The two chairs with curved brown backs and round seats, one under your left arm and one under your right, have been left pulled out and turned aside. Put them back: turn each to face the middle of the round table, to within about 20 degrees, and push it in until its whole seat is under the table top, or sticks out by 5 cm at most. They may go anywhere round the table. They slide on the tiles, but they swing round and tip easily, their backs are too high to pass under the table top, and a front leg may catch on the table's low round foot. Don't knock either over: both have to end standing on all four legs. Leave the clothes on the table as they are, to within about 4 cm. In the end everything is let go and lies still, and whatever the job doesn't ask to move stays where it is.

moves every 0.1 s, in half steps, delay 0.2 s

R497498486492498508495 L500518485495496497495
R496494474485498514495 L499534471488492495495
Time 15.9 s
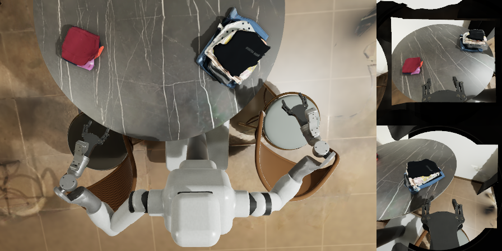C603 R602814211466555576591499541072e591796091 L391785182531557576592501461072e402778065

R498492459476498520500 L501558454481488490500e530464455
R493492448469498526500e558440475 L502570444478486487500e536454448
R493498432460498531500e568422468 L500590428472482486500
R497514414452496531500 L503596421472480486500
R497530406450500529500 L504600417470478487500
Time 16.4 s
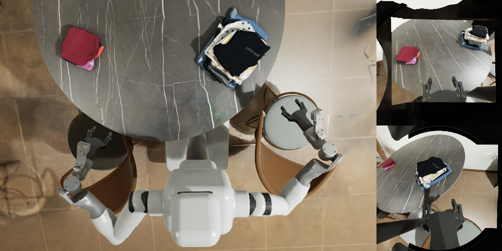C603 R598812200451562561587529540068e598788088 L390799171528566570596488473068e409772057

R496546402447502528500 L503598415470478487500e546460464
R496568402449506519500e529430468 L504598417471478491500e544462468
R499586405452508508500e517442471 L505598412469478491500
R494600411458508498500 L509598413469478493500
R493606421465510492500 L511596413470478495500
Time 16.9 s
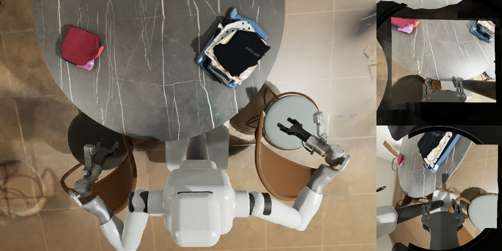C603 R597822179439570537579558520068e607774082 L390821152522579558597476495068e420766050

R487610433471514485500 L520596415470476497500
R485612442474514478500e465524474 L524594414469476500500e554508493
R479606458479514474500e475508475 L534588421469478502500
R476604463482516469500 L538580431472478503500
R477592467486514469500 L538566445478482502500
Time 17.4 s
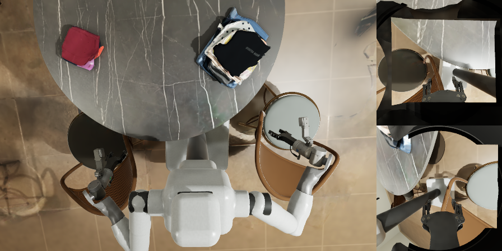C603 R596850162454586522587549494068e601774075 L392846130512592537595479522068e432764046

R476584471488512470500 L534556454482486502500
R475556484493508481500 L525540469486490503500e518498499
R482536494497506488500 L523528478490492501500e506494499
R490518501499504494500 L513514486494498500500
R492504502e502498500 L507504496
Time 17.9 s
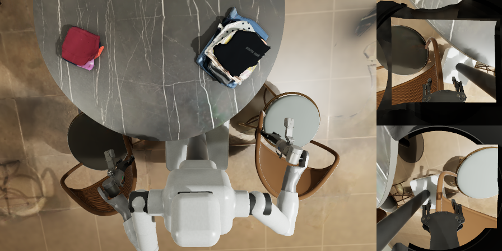C603 R593870155478596516595525481068e594778071 L399860117505598521592487538068e442766047

Re508492500
hold
hold
hold
hold
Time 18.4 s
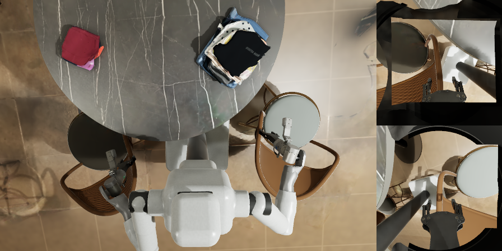C603 R592871155480597516595524479068e593780072 L400862116505598520592488538068e441767047

R494520501499502496500 L497520505
R487540505498502490500 L494540508499502502500
R478558510496504493500 L493560514
R474568513497504495500e499528529 L496570517e467532515
R480564511e518512531 L500566516e464524513
R489556505 L503558512
R495542505500498500460 L502544510500502500460
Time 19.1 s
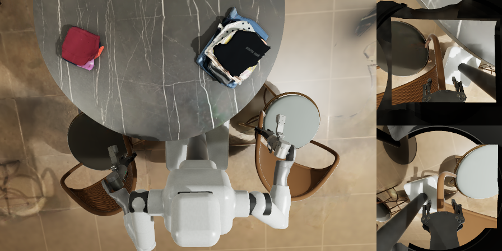C603 R588883157486598514596517477068e590786075 L399874118503598519592489538068e437772049

R495532505500500500460 L500532508500502502460
R499516502500500500460 L499516504500500502460
R499506502500500500463e515494509 L500506502500500500463e485496500
R500500502500500500475e516492506 L503502503501500498473e485494498
R502500500500500500477 L503500503501502498476
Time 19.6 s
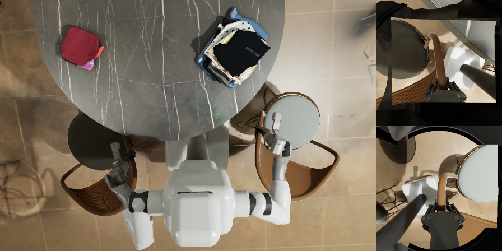C603 R587891158486598514596517477024e592788079 L399882120503598518592490537026e434776051

R502500500500500500479 L503500503502500500477
R502500500500500500480 L503500503502500500478
R498498500497502497481 L506498500498502500479
R496498499494502493481 L511498495496504501490
R489498499496500493490e503500503 L516498490494504501490
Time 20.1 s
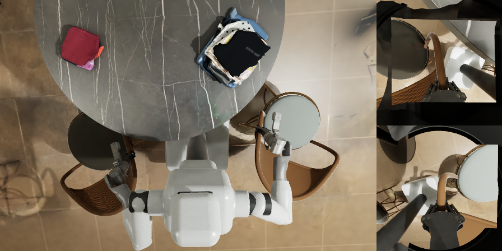C603 R587891158487598513596516477019e594787079 L399882120503598519592490537021e433775051

R483498496499498496490e513490503 L519498487494504500490
R475498490500494498490 L521498484492504500490e482480492
R467498486498494499490 L522498482490506501490e478478493
R463498483498494499490 L527498475489508499490
R458498482500494498490e512486497 L528498472487508499490
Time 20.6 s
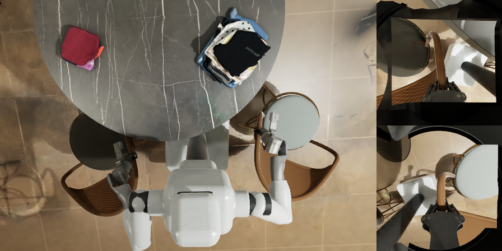C603 R585891156493599510597509478019e594787079 L402882117502599513594494535021e432773050

R450498480500492498490e516484498 L524496463487508497490
R444498475498490499490 L518494456488508495490e473466490
R443498469500488498490 L506492443488510495490e464452488
R444498465499488496490 L496492437489512497490
R461496460500488498490 L502498434489512497490
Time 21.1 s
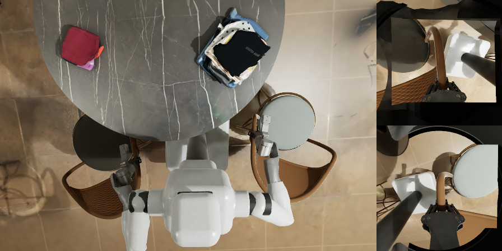C603 R578891151499600509599503484020e595785078 L408882108506600503595494529021e428768049

R479492464500490502490e527466491 L511502435490512494490
R495492470500492500490e532466498 L529502445490510492490
R503494481501494498490 L544498452490508492490
R502498493502496500540 L557498463491506490490
R502502500502498500540 L567498471491504488490
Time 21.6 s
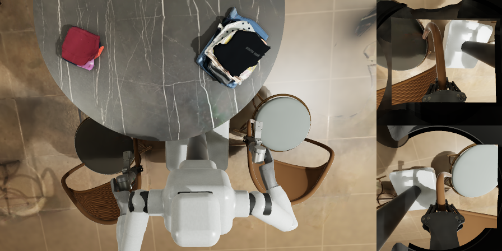C603 R572891142500600509600501493020e597780075 L411882094510599495598491519021e423759047

R503504503501500498540 L562498482493500489490
R500506498500500500521 L555498488496500491490
R498480499500500500508 L542498494499500494490
R496452499 L536498495e517502496
R500422500 L528500497499498494540
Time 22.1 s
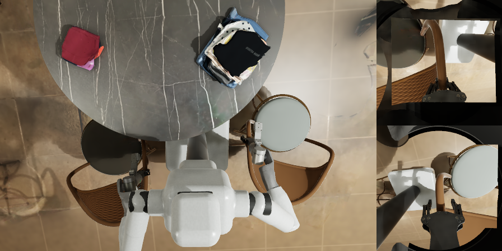C603 R573890142500600509600500494066e598777075 L421882090514598490598488518021e424758046

R506404500 L520504499499498494540
R551406508508500515500 L512506499499498496540
R595416515515500527500e565356494 L499506496500500500520
R635430497513502519500e536366487 L492480500500500500507
R643442476508504515500 L486456503
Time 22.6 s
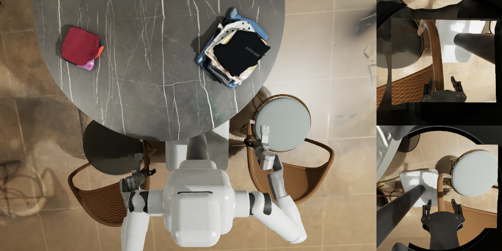C603 R577870144490598514599511494067e602764070 L426882090517598490597485519063e426758046

R643458456502510510500 L473428507
R644466443499510504500e482462476 L465410509
R636478426494514501500e472490472 L420430516504492509500
R632486425492518500500 L380456522510484514500
R627494423488518495500 L356474518511478518500
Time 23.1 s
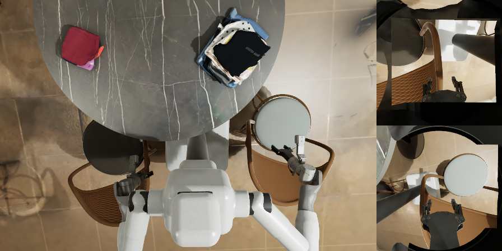C603 R613857135478596520596524489067e605743066 L419867093518598492596484521067e426750045

R626500421487518489500e495512495 L352482509511476518500e510524499
R623508422484520487500e495528497 L353482496513474517500e514528499
R622512428486524485500 L353478483515472517500
R623518432485524481500 L364472452510470514500
R625522431481524480500 L376466426507470513500
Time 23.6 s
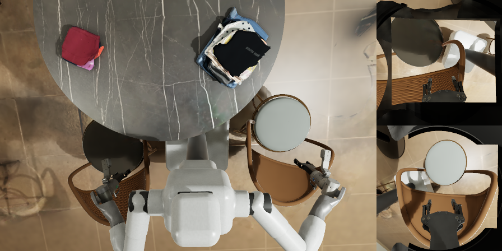C603 R641857117488599512595515473067e603745065 L389862095508600504592491538067e427750044

R620526437480524478500e510558522 L395466401503472512500e522504497
R615526442482524476500e508566523 L409468385500474508500e524510496
R592526464491524480500 L423474381500476506500
R580522467489518482500 L425478375495478505500
R556516478493512487500 L428484370490478502500e481512505
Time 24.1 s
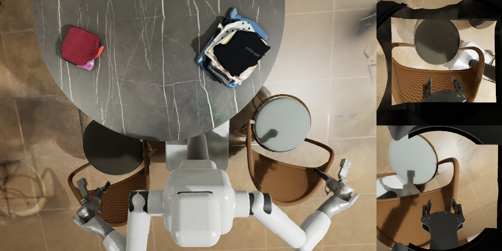C603 R671862100508600496588491453067e606755070 L363855075499599511581495558067e428751044

R541512483496508491500 L428490372490480502500e471526509
R520508491499504494500 L428500386490480502500
R508504498 L429502390488482503500
L436504409490486501500
L449508422490488501500e449532525
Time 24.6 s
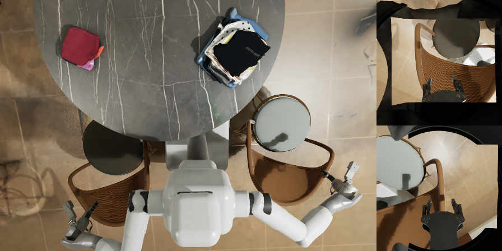C603 R683865095516598490582481446067e609760075 L346853045496600503570500571067e421753046

L462506446492492500500e464532521
L469506467497492503500
L479500483
L492498492
L495498497
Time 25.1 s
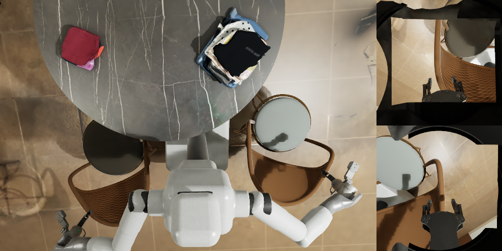C603 R683865095516598490582481446067e609760075 L337854029496600496564505577067e411758051

L495498497
L496498499
L496498499
L496498499
hold
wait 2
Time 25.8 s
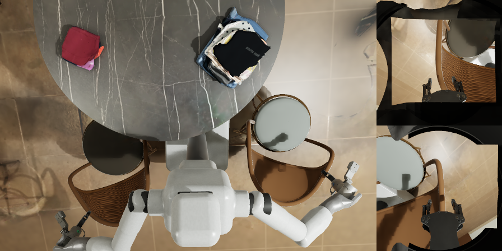C603 R683866095516598490582481446067e608761075 L336854029496600496564506577067e410759052

hold
R505520497506500499500 L498520499
R511540495514498497500 L498542499502498501500
R512562489516500496500 L499566502
R514574490516500496500 L500576500502496501500
R509570496508500498500 L499572502
R508558500 L502562500
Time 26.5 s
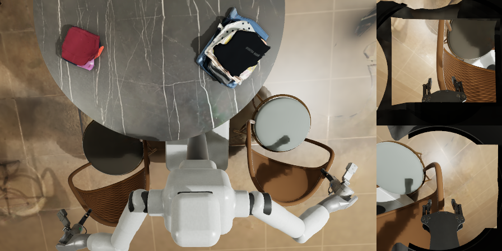C603 R686876094520598501582484446067e608766078 L334865029494600497563506578067e407765055

R508542508500500500460 L500546502500500498460
R508532506502502501460 L500534502500500498460
R503516503502500501460 L500518500500500500460
R503504503500500500464 L502508500500500500463
R502498501498500499474 L502506501500500500468
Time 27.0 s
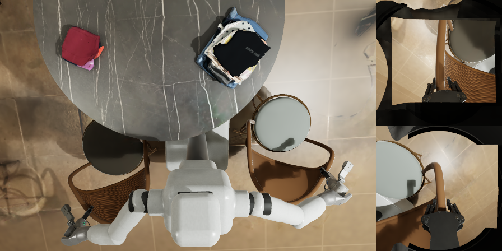C603 R687886093520598502582484445031e609775086 L334874029494600497562506578035e403771060

R504498501500500498476 L502506501500500500469
R504498501500498498477 L502506501500500500469
R504498501500498498477 L502506500500500500469
R503494505 L501504506
R501490510 L503502512
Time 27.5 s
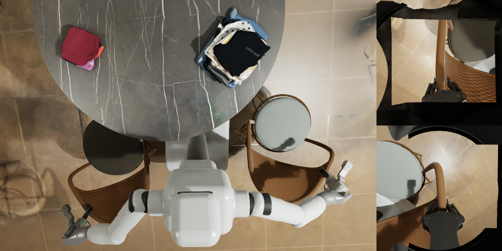C603 R687887094520598501582484445023e609775087 L334875029494600497562506578031e403771061

R500488515 L501498518502502500490
R501484518500498502490 L501496527
R498486525 L498494533
R498486532500496500490 L495490538504504499490
R498490540502494500490 L490490544504506501490
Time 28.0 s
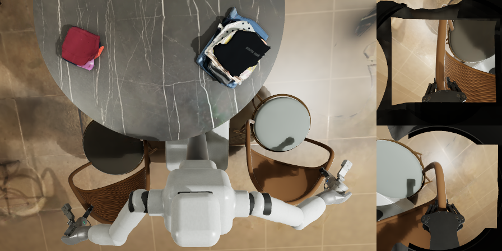C603 R686886095519598500582484445023e609774085 L335875030495600496562506578031e404771059

R494494541 L489490546504506501490
R492496543500496502490 L490494550506504500490
R491498548501494504490 L487496555506504500490
R492500549501492504490 L486496557508506500490
R494500549503492503490 L482496558508508500490
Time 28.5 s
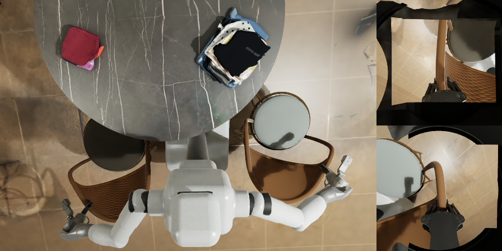C603 R685884101519598499584483448023e609773085 L334873038495600498564505577030e406771058

R494500549503492503490 L482496558508508498490
R494498549501492504490 L482496558506508499490
R494498549501492504490 L484498560506506499490
R494498551501492506490 L485498562508508500490
R494498549501492506490 L485498562508508500490
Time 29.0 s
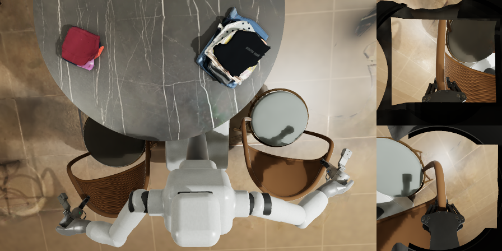C603 R684884109518598499587484453023e611773088 L331873048496600501567502574029e404771059

R496498549501492504490 L485498562508508498490
R495498547500492502490 L484498560508508498490
R495498547502492501490 L484496560508508498490
R495498547503492503490 L486498557508508498490
R496498549503492503490 L484496558506508500490
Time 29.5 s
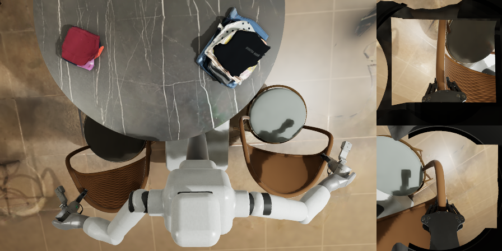C603 R684885118516599499590485459022e613774093 L328873059497600505571499571029e401772062

R496498549503492503490 L484496560506508500490
R495498547502492501490 L486496559508508498490
R495498547502492501490 L485498562508508498490
R495496547500492502490 L484498560508508498490
R494496549503492503490 L484498558508508498490
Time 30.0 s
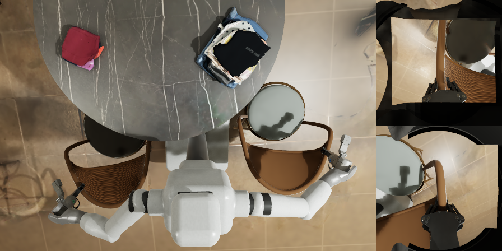C603 R684885126515599499593485465022e614774098 L324873069498600507574497567028e398772065

R493496547503492503490 L481496556506508499490
R493496547502494501490 L483496556506510499490
R493496547502494501490 L484496558506510500490
R491496548502492501490 L484498558508510500490
R491496548504492501490 L484498558508508498490
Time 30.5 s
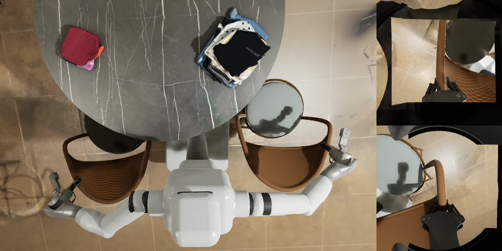C603 R683885136515599500595486471022e615775103 L320873080499599510579495561028e393773070

R491496548504492501490 L484496558506508499490
R491496548502492501490 L484496558506510499490
R490496550503492503490 L486496559506510499490
R489496548505492503490 L488494559506510499490
R489496546504492501490 L490494560506510500490
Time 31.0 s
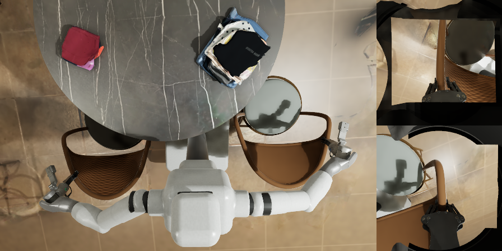C603 R682885143515599501596486477022e615776106 L316873089500599512582493557028e389774075

R489494546504492501490 L492496558506508500490
R487494549504492501490 L493496562506510500490
R487494549504492501490 L493494564506510499490e483492521
R487496549504492501490 L495494561504510499490e483492521
R487496547504492501490 L494494559504510501490
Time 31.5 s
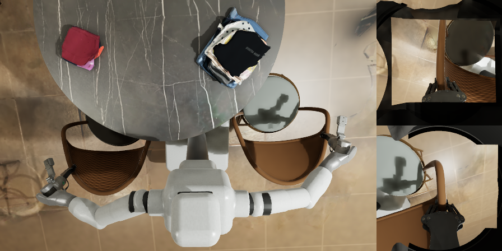C603 R680885151515599503597486483022e615777110 L314873099500599514586492551028e386774080

R487496547504492501490 L496496559504508501490
R485496547504492501490 L497494563506510500490
R483496548505492503490 L500494566506510499490
R483496548505492503490 L502494565504510499490
R483496546504492501490 L504494563504510501490
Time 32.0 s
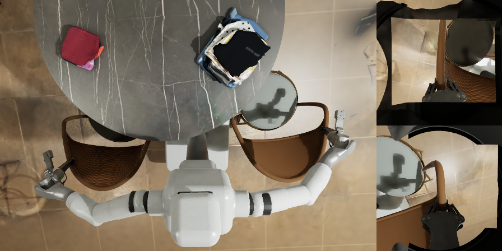C603 R678885159516599505598485489022e615778113 L313873109500599515589493546028e383774084

R482496544504492501490 L504494563504510501490
R483496539504492501490 L505494563506510500490
R484496535505494503490 L508494564506510500490
R501500520 L510494564504508501490
R517506508 L510494564504510501490
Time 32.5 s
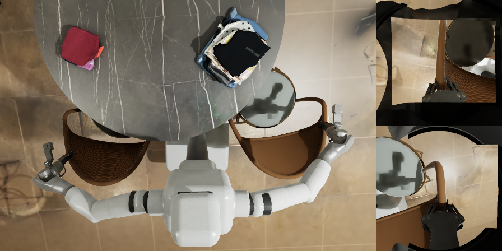C603 R676885167516598508599485495022e614778116 L313873120500599515591494540028e382775088

R513504503 L510494564506510500490
R505498505 L512494563504510501490
R503496505 L513494561504510501490
R503496505 L513494561504510501490
R503496505 L513494550504508499490
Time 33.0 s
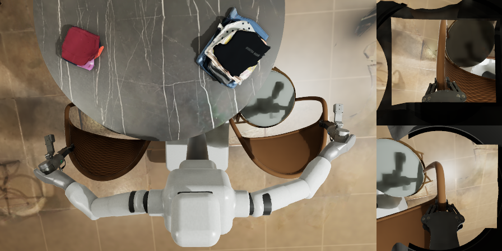C603 R677886168514599509599487496022e614779119 L314873131499599516594495534028e381776090

R503496505 L511494543504506499490
R501496504 L497498519
R501496504 L484504504
R501496504 L485504500
R501496504 L493502498
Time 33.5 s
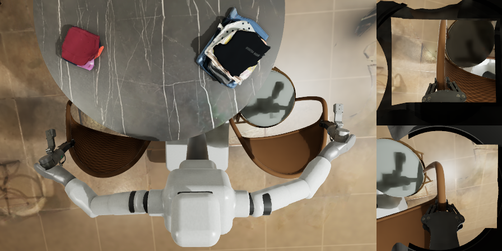C603 R677886168514599509599486496022e614779119 L315873137500599517595495530028e381776093

R501496504 L497502497
R501496504 L499502496
R503498503 L499502496
R502498501 L499502496
L499502496
L499502496
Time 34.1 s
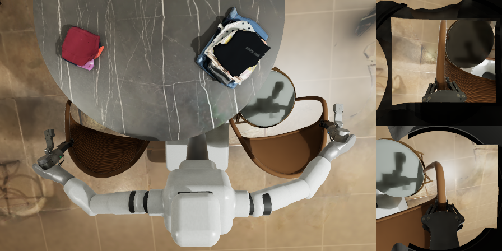C603 R677886168514599509599487496022e614779119 L314873137500598518595494530028e380776095

L499502496
L499502496
L499502496
L499502496
L499502496
R497498503 L502502500
R491498506 L505502505498502499490
R486500510498498500490 L511502510
R482502511 L514500515497502497490
R475502515 L520500524499504494490
R469504518499496504490 L526500531500504492490
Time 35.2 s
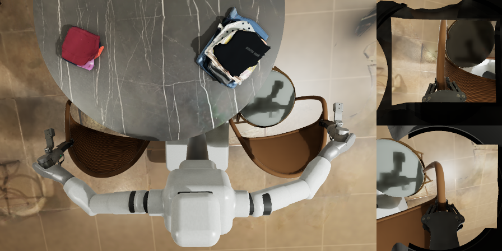C603 R676885169515599508599486496022e614779119 L314873137500599516595495530027e380776095

R466506521497496505490 L531498540502506491490
R461508524497496505490 L534498543502506491490
R460508529498494507490 L535498549502506491490
R461510533498492507490 L534496553502508493490
R465512534498492507490 L531496556503508495490
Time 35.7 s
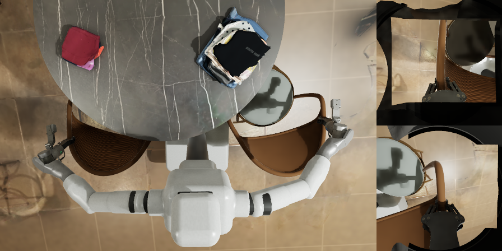C603 R673884174515599507599485499021e614779120 L317873142503599512596494528027e379776098

R471514534500494506490 L527496557503508497490
R471514534499494504490 L521494559504508499490
R468512535501492504490 L519494559504508501490
R464510536501490504490 L513494559505508503490
R463510534501490504490 L509494560507510504490
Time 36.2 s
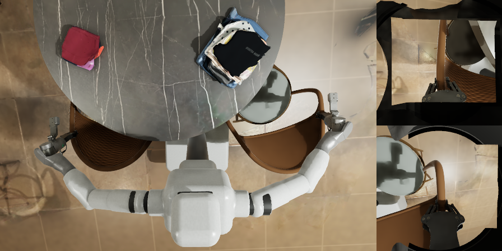C603 R670884181514599506599486505021e613780126 L321873151503599511597494523027e378777102

R461510535501492504490 L504494559507510504490
R461510535503492503490 L506494558510508506490
R460508537503490503490 L507492560510508506490
R459508535503490503490 L508492558510508506490
R459508535503490503490 L511492559510508506490
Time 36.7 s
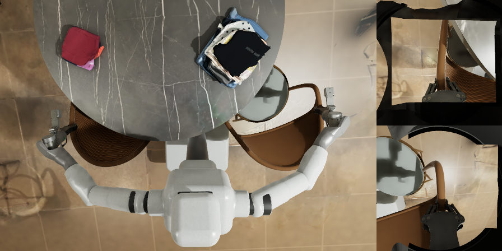C603 R665883189514599509598485512021e612781128 L320873162497599514599501517027e379779106

R459510535505490503490 L510490557509510504490
R459510533505490503490 L510490547509508502490
R457510534505490503490 L508492541509506502490
R458510529503490503490 L507494527506504500540
R458510529503490503490 L508496523506504499540
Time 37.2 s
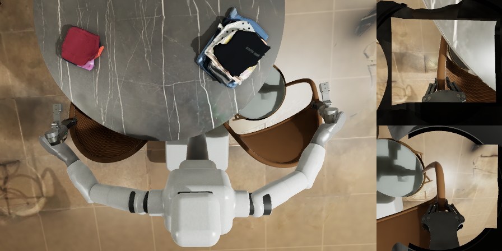C603 R661883196515598513597483518021e611781129 L320873170493598518599505512027e379781107

R456510532503490503490 L508500516504502499535
R454510532505490503490 L505506505500500500515
R453510533505490503490 L505488497
R454510530505490503490 L501468489
R454512530505490503490 L498446484
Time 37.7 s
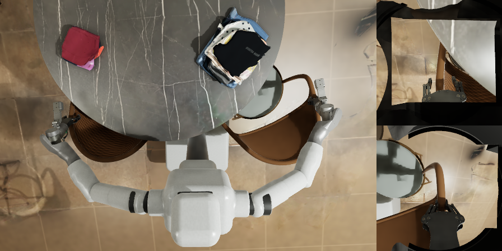C603 R656883204515597518595481525021e610783130 L321872173493598520599505511067e379780107

R454512530505488503490 L499434480
R457512525503490503490 L499434480
R460512520503492503490 L499440482
R466514513501496504540 L500456485
R472518505501496504540 L502468491
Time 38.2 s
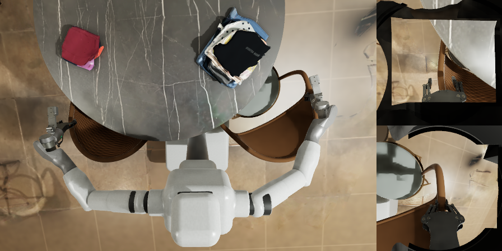C603 R651882209515596522593479530021e609784130 L320858168493598520599505511067e378775100

R473520499499498504540 L503484495
R475526490497500505520 L502494500
R482500484497500505507
R486474479 L504498501
R496442468 L504498501
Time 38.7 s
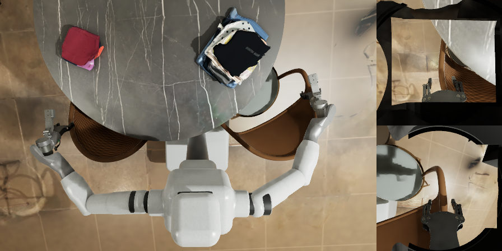C603 R650882211514596524593479530067e610783129 L320854167492598520599505511067e377772097

R496428458 L504500501
R491416432500500508500
R485412409504504516500
R491418385502510518500
R493424374503516520500
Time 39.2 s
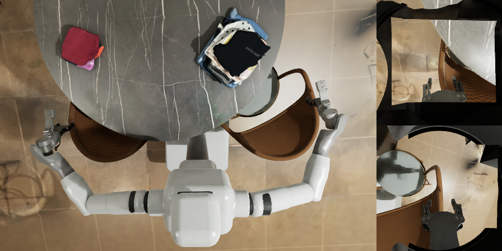C603 R650860204510596528594482528067e617773114 L320854167493598520599505511067e377772097

R497434356506528523500e459496362
R503446347509540527500e439514363 Le496490499
R502470345510552532500 Le496490499
R500486345509558535500 L497500497
R493508351507558535500
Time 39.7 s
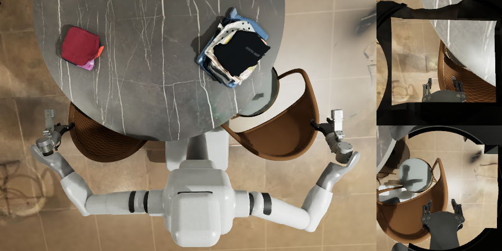C603 R649839177499593536600498506067e612767085 L321854167493598521599504511067e377772097

R490520362506556533500
R487528384505548530500
R488528402504540526500
R488524427503530522500
R487522441500522516500
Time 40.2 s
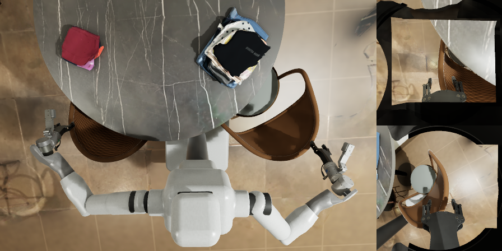C603 R649840145493588546589527462067e594772066 L321854167493598520599505511067e377771097

R489516464499512511500
R490514478500506506500
R490512484499504504500
R490512484499504504500e496492493
R490510486499502504500e498492492
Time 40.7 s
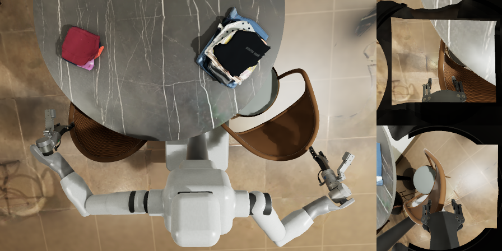C603 R649841140492588548584532455067e589773063 L321854167493598520599505511067e377771097

R490512484497502505500
R493508489
R495506495
R497502497
hold
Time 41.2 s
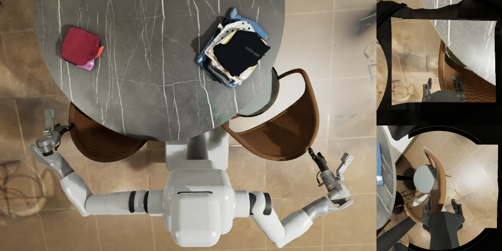C603 R648842138491588548582533454067e589772063 L321854167493598520599505511067e377771097

hold
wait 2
R503520505499502504500
R505538513498504507500
R504554526498504507500
R502562531500504506500
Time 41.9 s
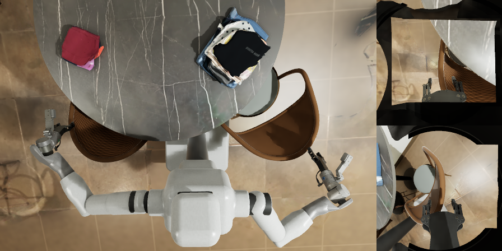C603 R648846139490588547581535452067e589774064 L321854167493598520599505511067e377771097

R498558532
R495550530
R494536524500500500460e508510516
R495526520500500500460e509502510
R498512509500498500460
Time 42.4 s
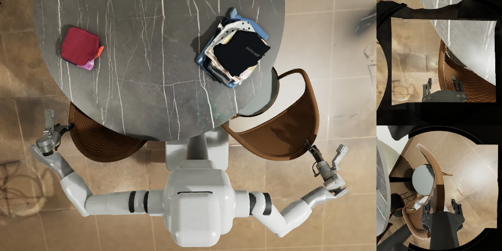C603 R648859144489588547578537450061e592780070 L321854167493598520599505511067e377771097

R506506499498500499463
R505506495498500499469
R505506495498500499471
R505504495498500499472
R505504495498500499472
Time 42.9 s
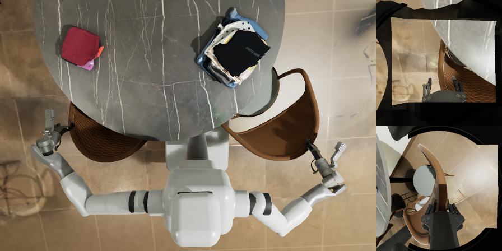C603 R647860147487587548578538451028e593780071 L321854167493598520599505511067e377771097

R506502499
R509498504
R510494508
R512488514
R514488523501496496490
R517490533501496496490e524490513
R517488543503494495490e527490518
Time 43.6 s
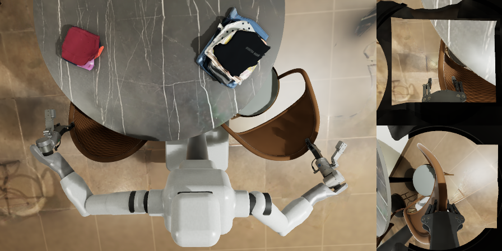C603 R647860147487588546578537450028e595780073 L321854167493598520599505511067e377771097

R514488546503494497490
R515488550505494497490
R514488554505492497490
R512488555506492499490
R510486555506492499490
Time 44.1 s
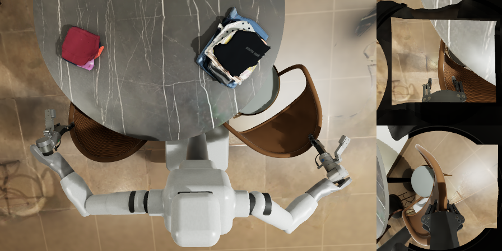C603 R652860155488589545581535453028e600779077 L321854167493598520599505511067e377771097

R507486552506494499490e527488526
R505486552506494499490e527486524
R502488549504492499490
R502488549504492499490
R501486551504492499490
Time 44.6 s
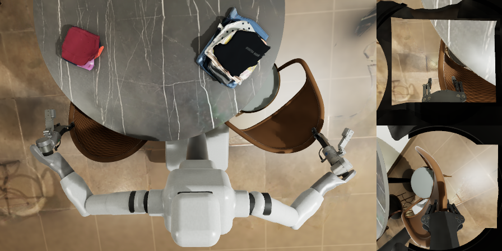C603 R654860163488588545583534456028e605777083 L321854167493598520599505511067e377771097

R500486549506494499490
R499486552506494499490
R498486550506492499490
R497486552506492500490e521488528
R496486550506494500490e521488528
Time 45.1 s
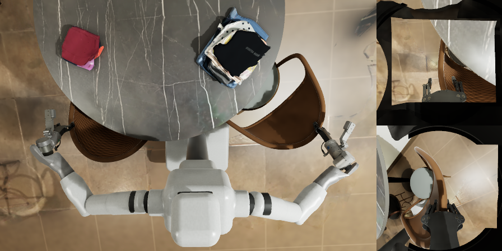C603 R655860171488589545585533459028e608777089 L321854167493598520599505511067e377771097

R494484551504494499490
R494484551504492499490
R494486551506492500490
R492486549506494500490
R490484550506494500490
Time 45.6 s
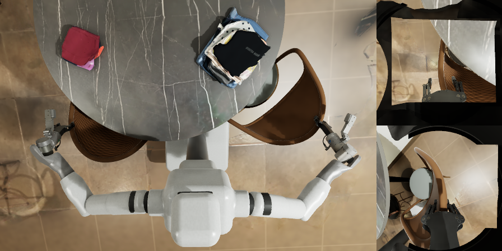C603 R656860180487589545587532463029e612776095 L321854167493598520599505511067e377771097

R490484552506492500490
R490484552506492499490
R488484552506492499490
R488486550506494499490
R487486549506494500490e513490526
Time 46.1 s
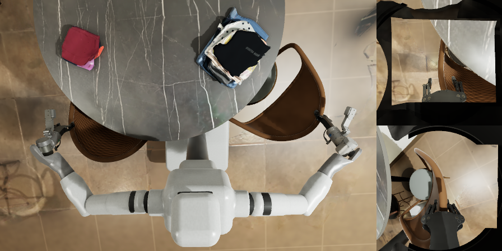C603 R655860187486588545589531467029e614776101 L321854167493598520599505511067e377771097

R487484549506494500490e513488526
R487484547504492499490
R486484549504492499490
R483486548506494500490
R483486546506494500490
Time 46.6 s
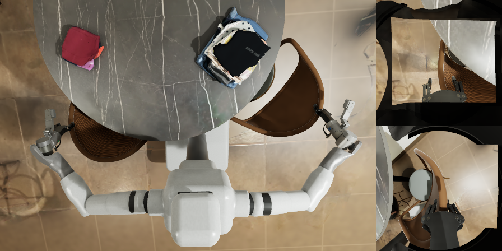C603 R653860195485588545591530471029e615775106 L321854167493598520599505511067e377771097

R481486546506494500490
R479484547506494500490
R479484547504494499490
R478486545504494499490
R476486545506494500490
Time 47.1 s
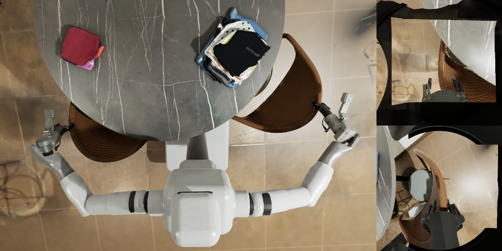C603 R649860203485588544592529474029e615776112 L321854167493598520599505511067e377771097

R476488543506494500490
R474488544504494501490e503496520
R471486542504494501490e503494520
R473486542504492501490
R477484539506494500490
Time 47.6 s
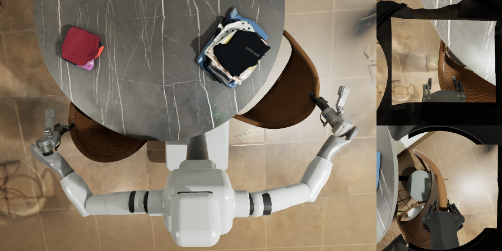C603 R646860209485588544593527478029e615777116 L321854167493598520599505511067e377771097

R480482534506494500490
R499490519507496502490
R515496509505498503490
R512494505
R510492508
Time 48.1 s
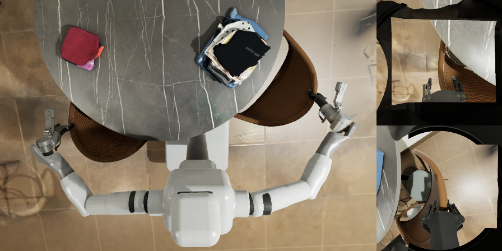C603 R644860213482587545594529481029e615777119 L321854167493598520599505511067e377771097

R510492506
R508492506
R507492504
R507492504
R507492504
R507492504
R507492504
R507492504
R505492505
R503494505
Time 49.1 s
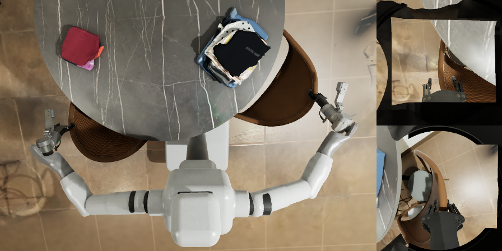C603 R644860213482587545594529481029e615777120 L321854167493598520599505511067e377771097

R501494506
R500494506
R499494504
R497494505
R499494504
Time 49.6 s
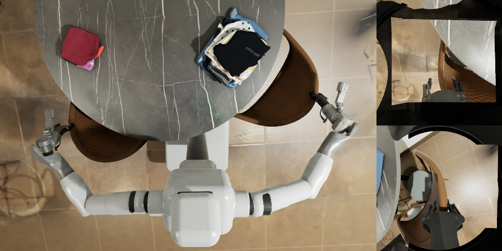C603 R645860213483588545594528481029e616777120 L321854167493598520599505511067e377771097

R499496504
R499496504
R499496502
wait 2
R496498507
R495498512499498502490
R492500517497496505490
R487502516495496505490
R480504518495496505490
R476506518495496505490
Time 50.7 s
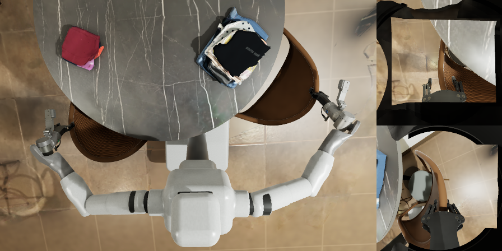C603 R645859217481588544594529483029e616776124 L321854167493598520599505511067e377771097

R470508520495496505490
R464510519495496505490
R457512517495496505490
R454514516493496506490
R452518514493494504490
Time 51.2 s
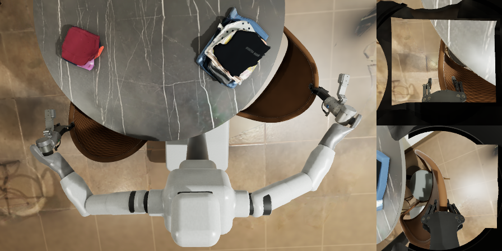C603 R643857222479588542594530484029e615775130 L321854167493598520599505511067e377771097

R448522515495494503490
R448524513495494503490
R447524511494494501490
R448524513494494501490
R450522515496492501490e493504514
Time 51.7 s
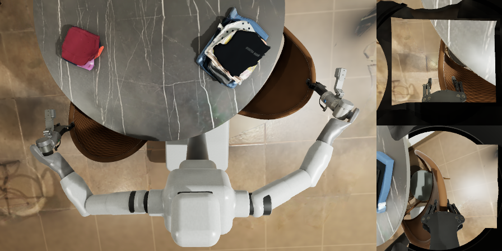C603 R637856228480589541595528486029e613776134 L321854167493598520599505511067e377771097

R453522518496492501490e494502518
R457522517496492499490
R461522518496492499490
R461522518496492499490
R459522519498492499490
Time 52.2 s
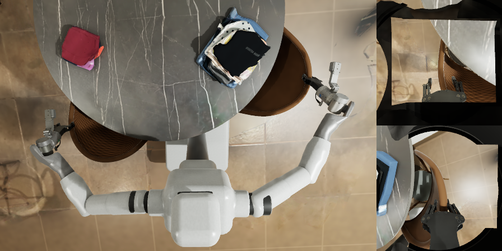C603 R633856234481589541596526489029e612776137 L321854167493598520599505511067e377771097

R457522519498492499490
R457524519496490499490
R457524519496490499490
R459522517496492501490
R462522512496494501490
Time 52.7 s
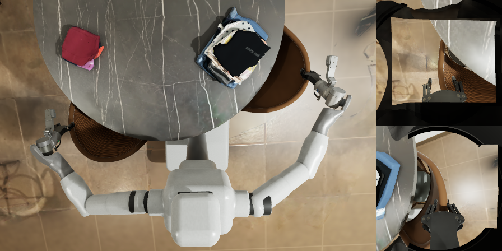C603 R629855241483589541598521494029e610777142 L321854167493598520599505511067e377771097

R466526503496494501539
R470530495497496503539
R473532490495496503533
R475528492495496503513
R478508487495496503500
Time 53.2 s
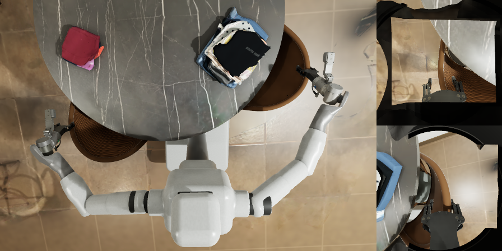C603 R628856243483589542598521496061e609777145 L321854167493598520599505511067e377771097

R482492478495496503500
R493474465497496503500
R501466456495496503500
R517480444490498501500e531468461
R514484449492500500500e528468464
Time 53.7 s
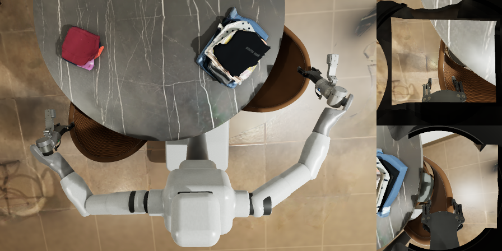C603 R630846240481588543597522498069e613774140 L321854167493598520599505511067e377771097

R513500453491498496500
R506510459489498499500
R497524470490500501500
R492530477490500501500
R488536478490500501500
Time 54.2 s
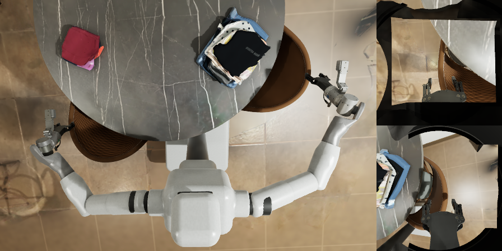C603 R634838235481588543598522498069e618767134 L321854167493598520599505511067e377771097

R489536480492500500500
R489536480492500500500
R489536480490498501500
R492524485494498500500
R497510495
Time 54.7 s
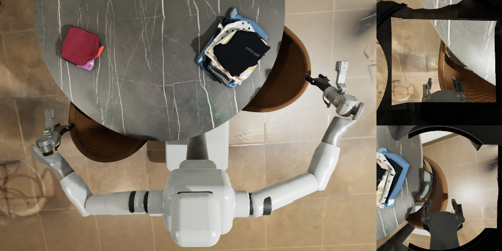C603 R633840234481589541598522497069e618768133 L321854167493598520599505511067e377771097

R499508496
R500506498
hold
hold
hold
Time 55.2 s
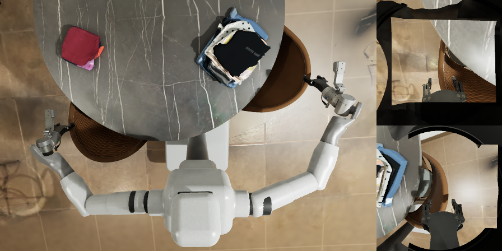C603 R633842233481590540598522497069e618768133 L321854167493598520599505511067e377771097

hold
hold
hold
hold
hold
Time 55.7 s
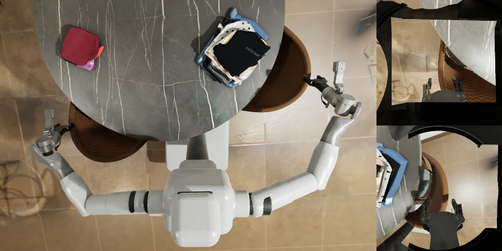C603 R633842233481590540598522497069e618768133 L321854167493598520599505511067e377771097

hold
hold
hold
hold
hold
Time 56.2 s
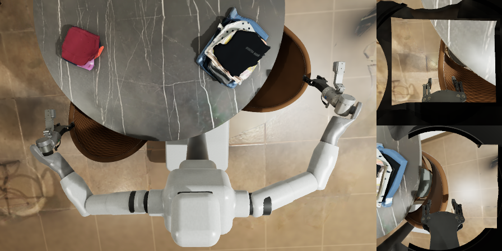C603 R633842233481590540598522498069e618768133 L321854167493598520599505511067e377771097

done
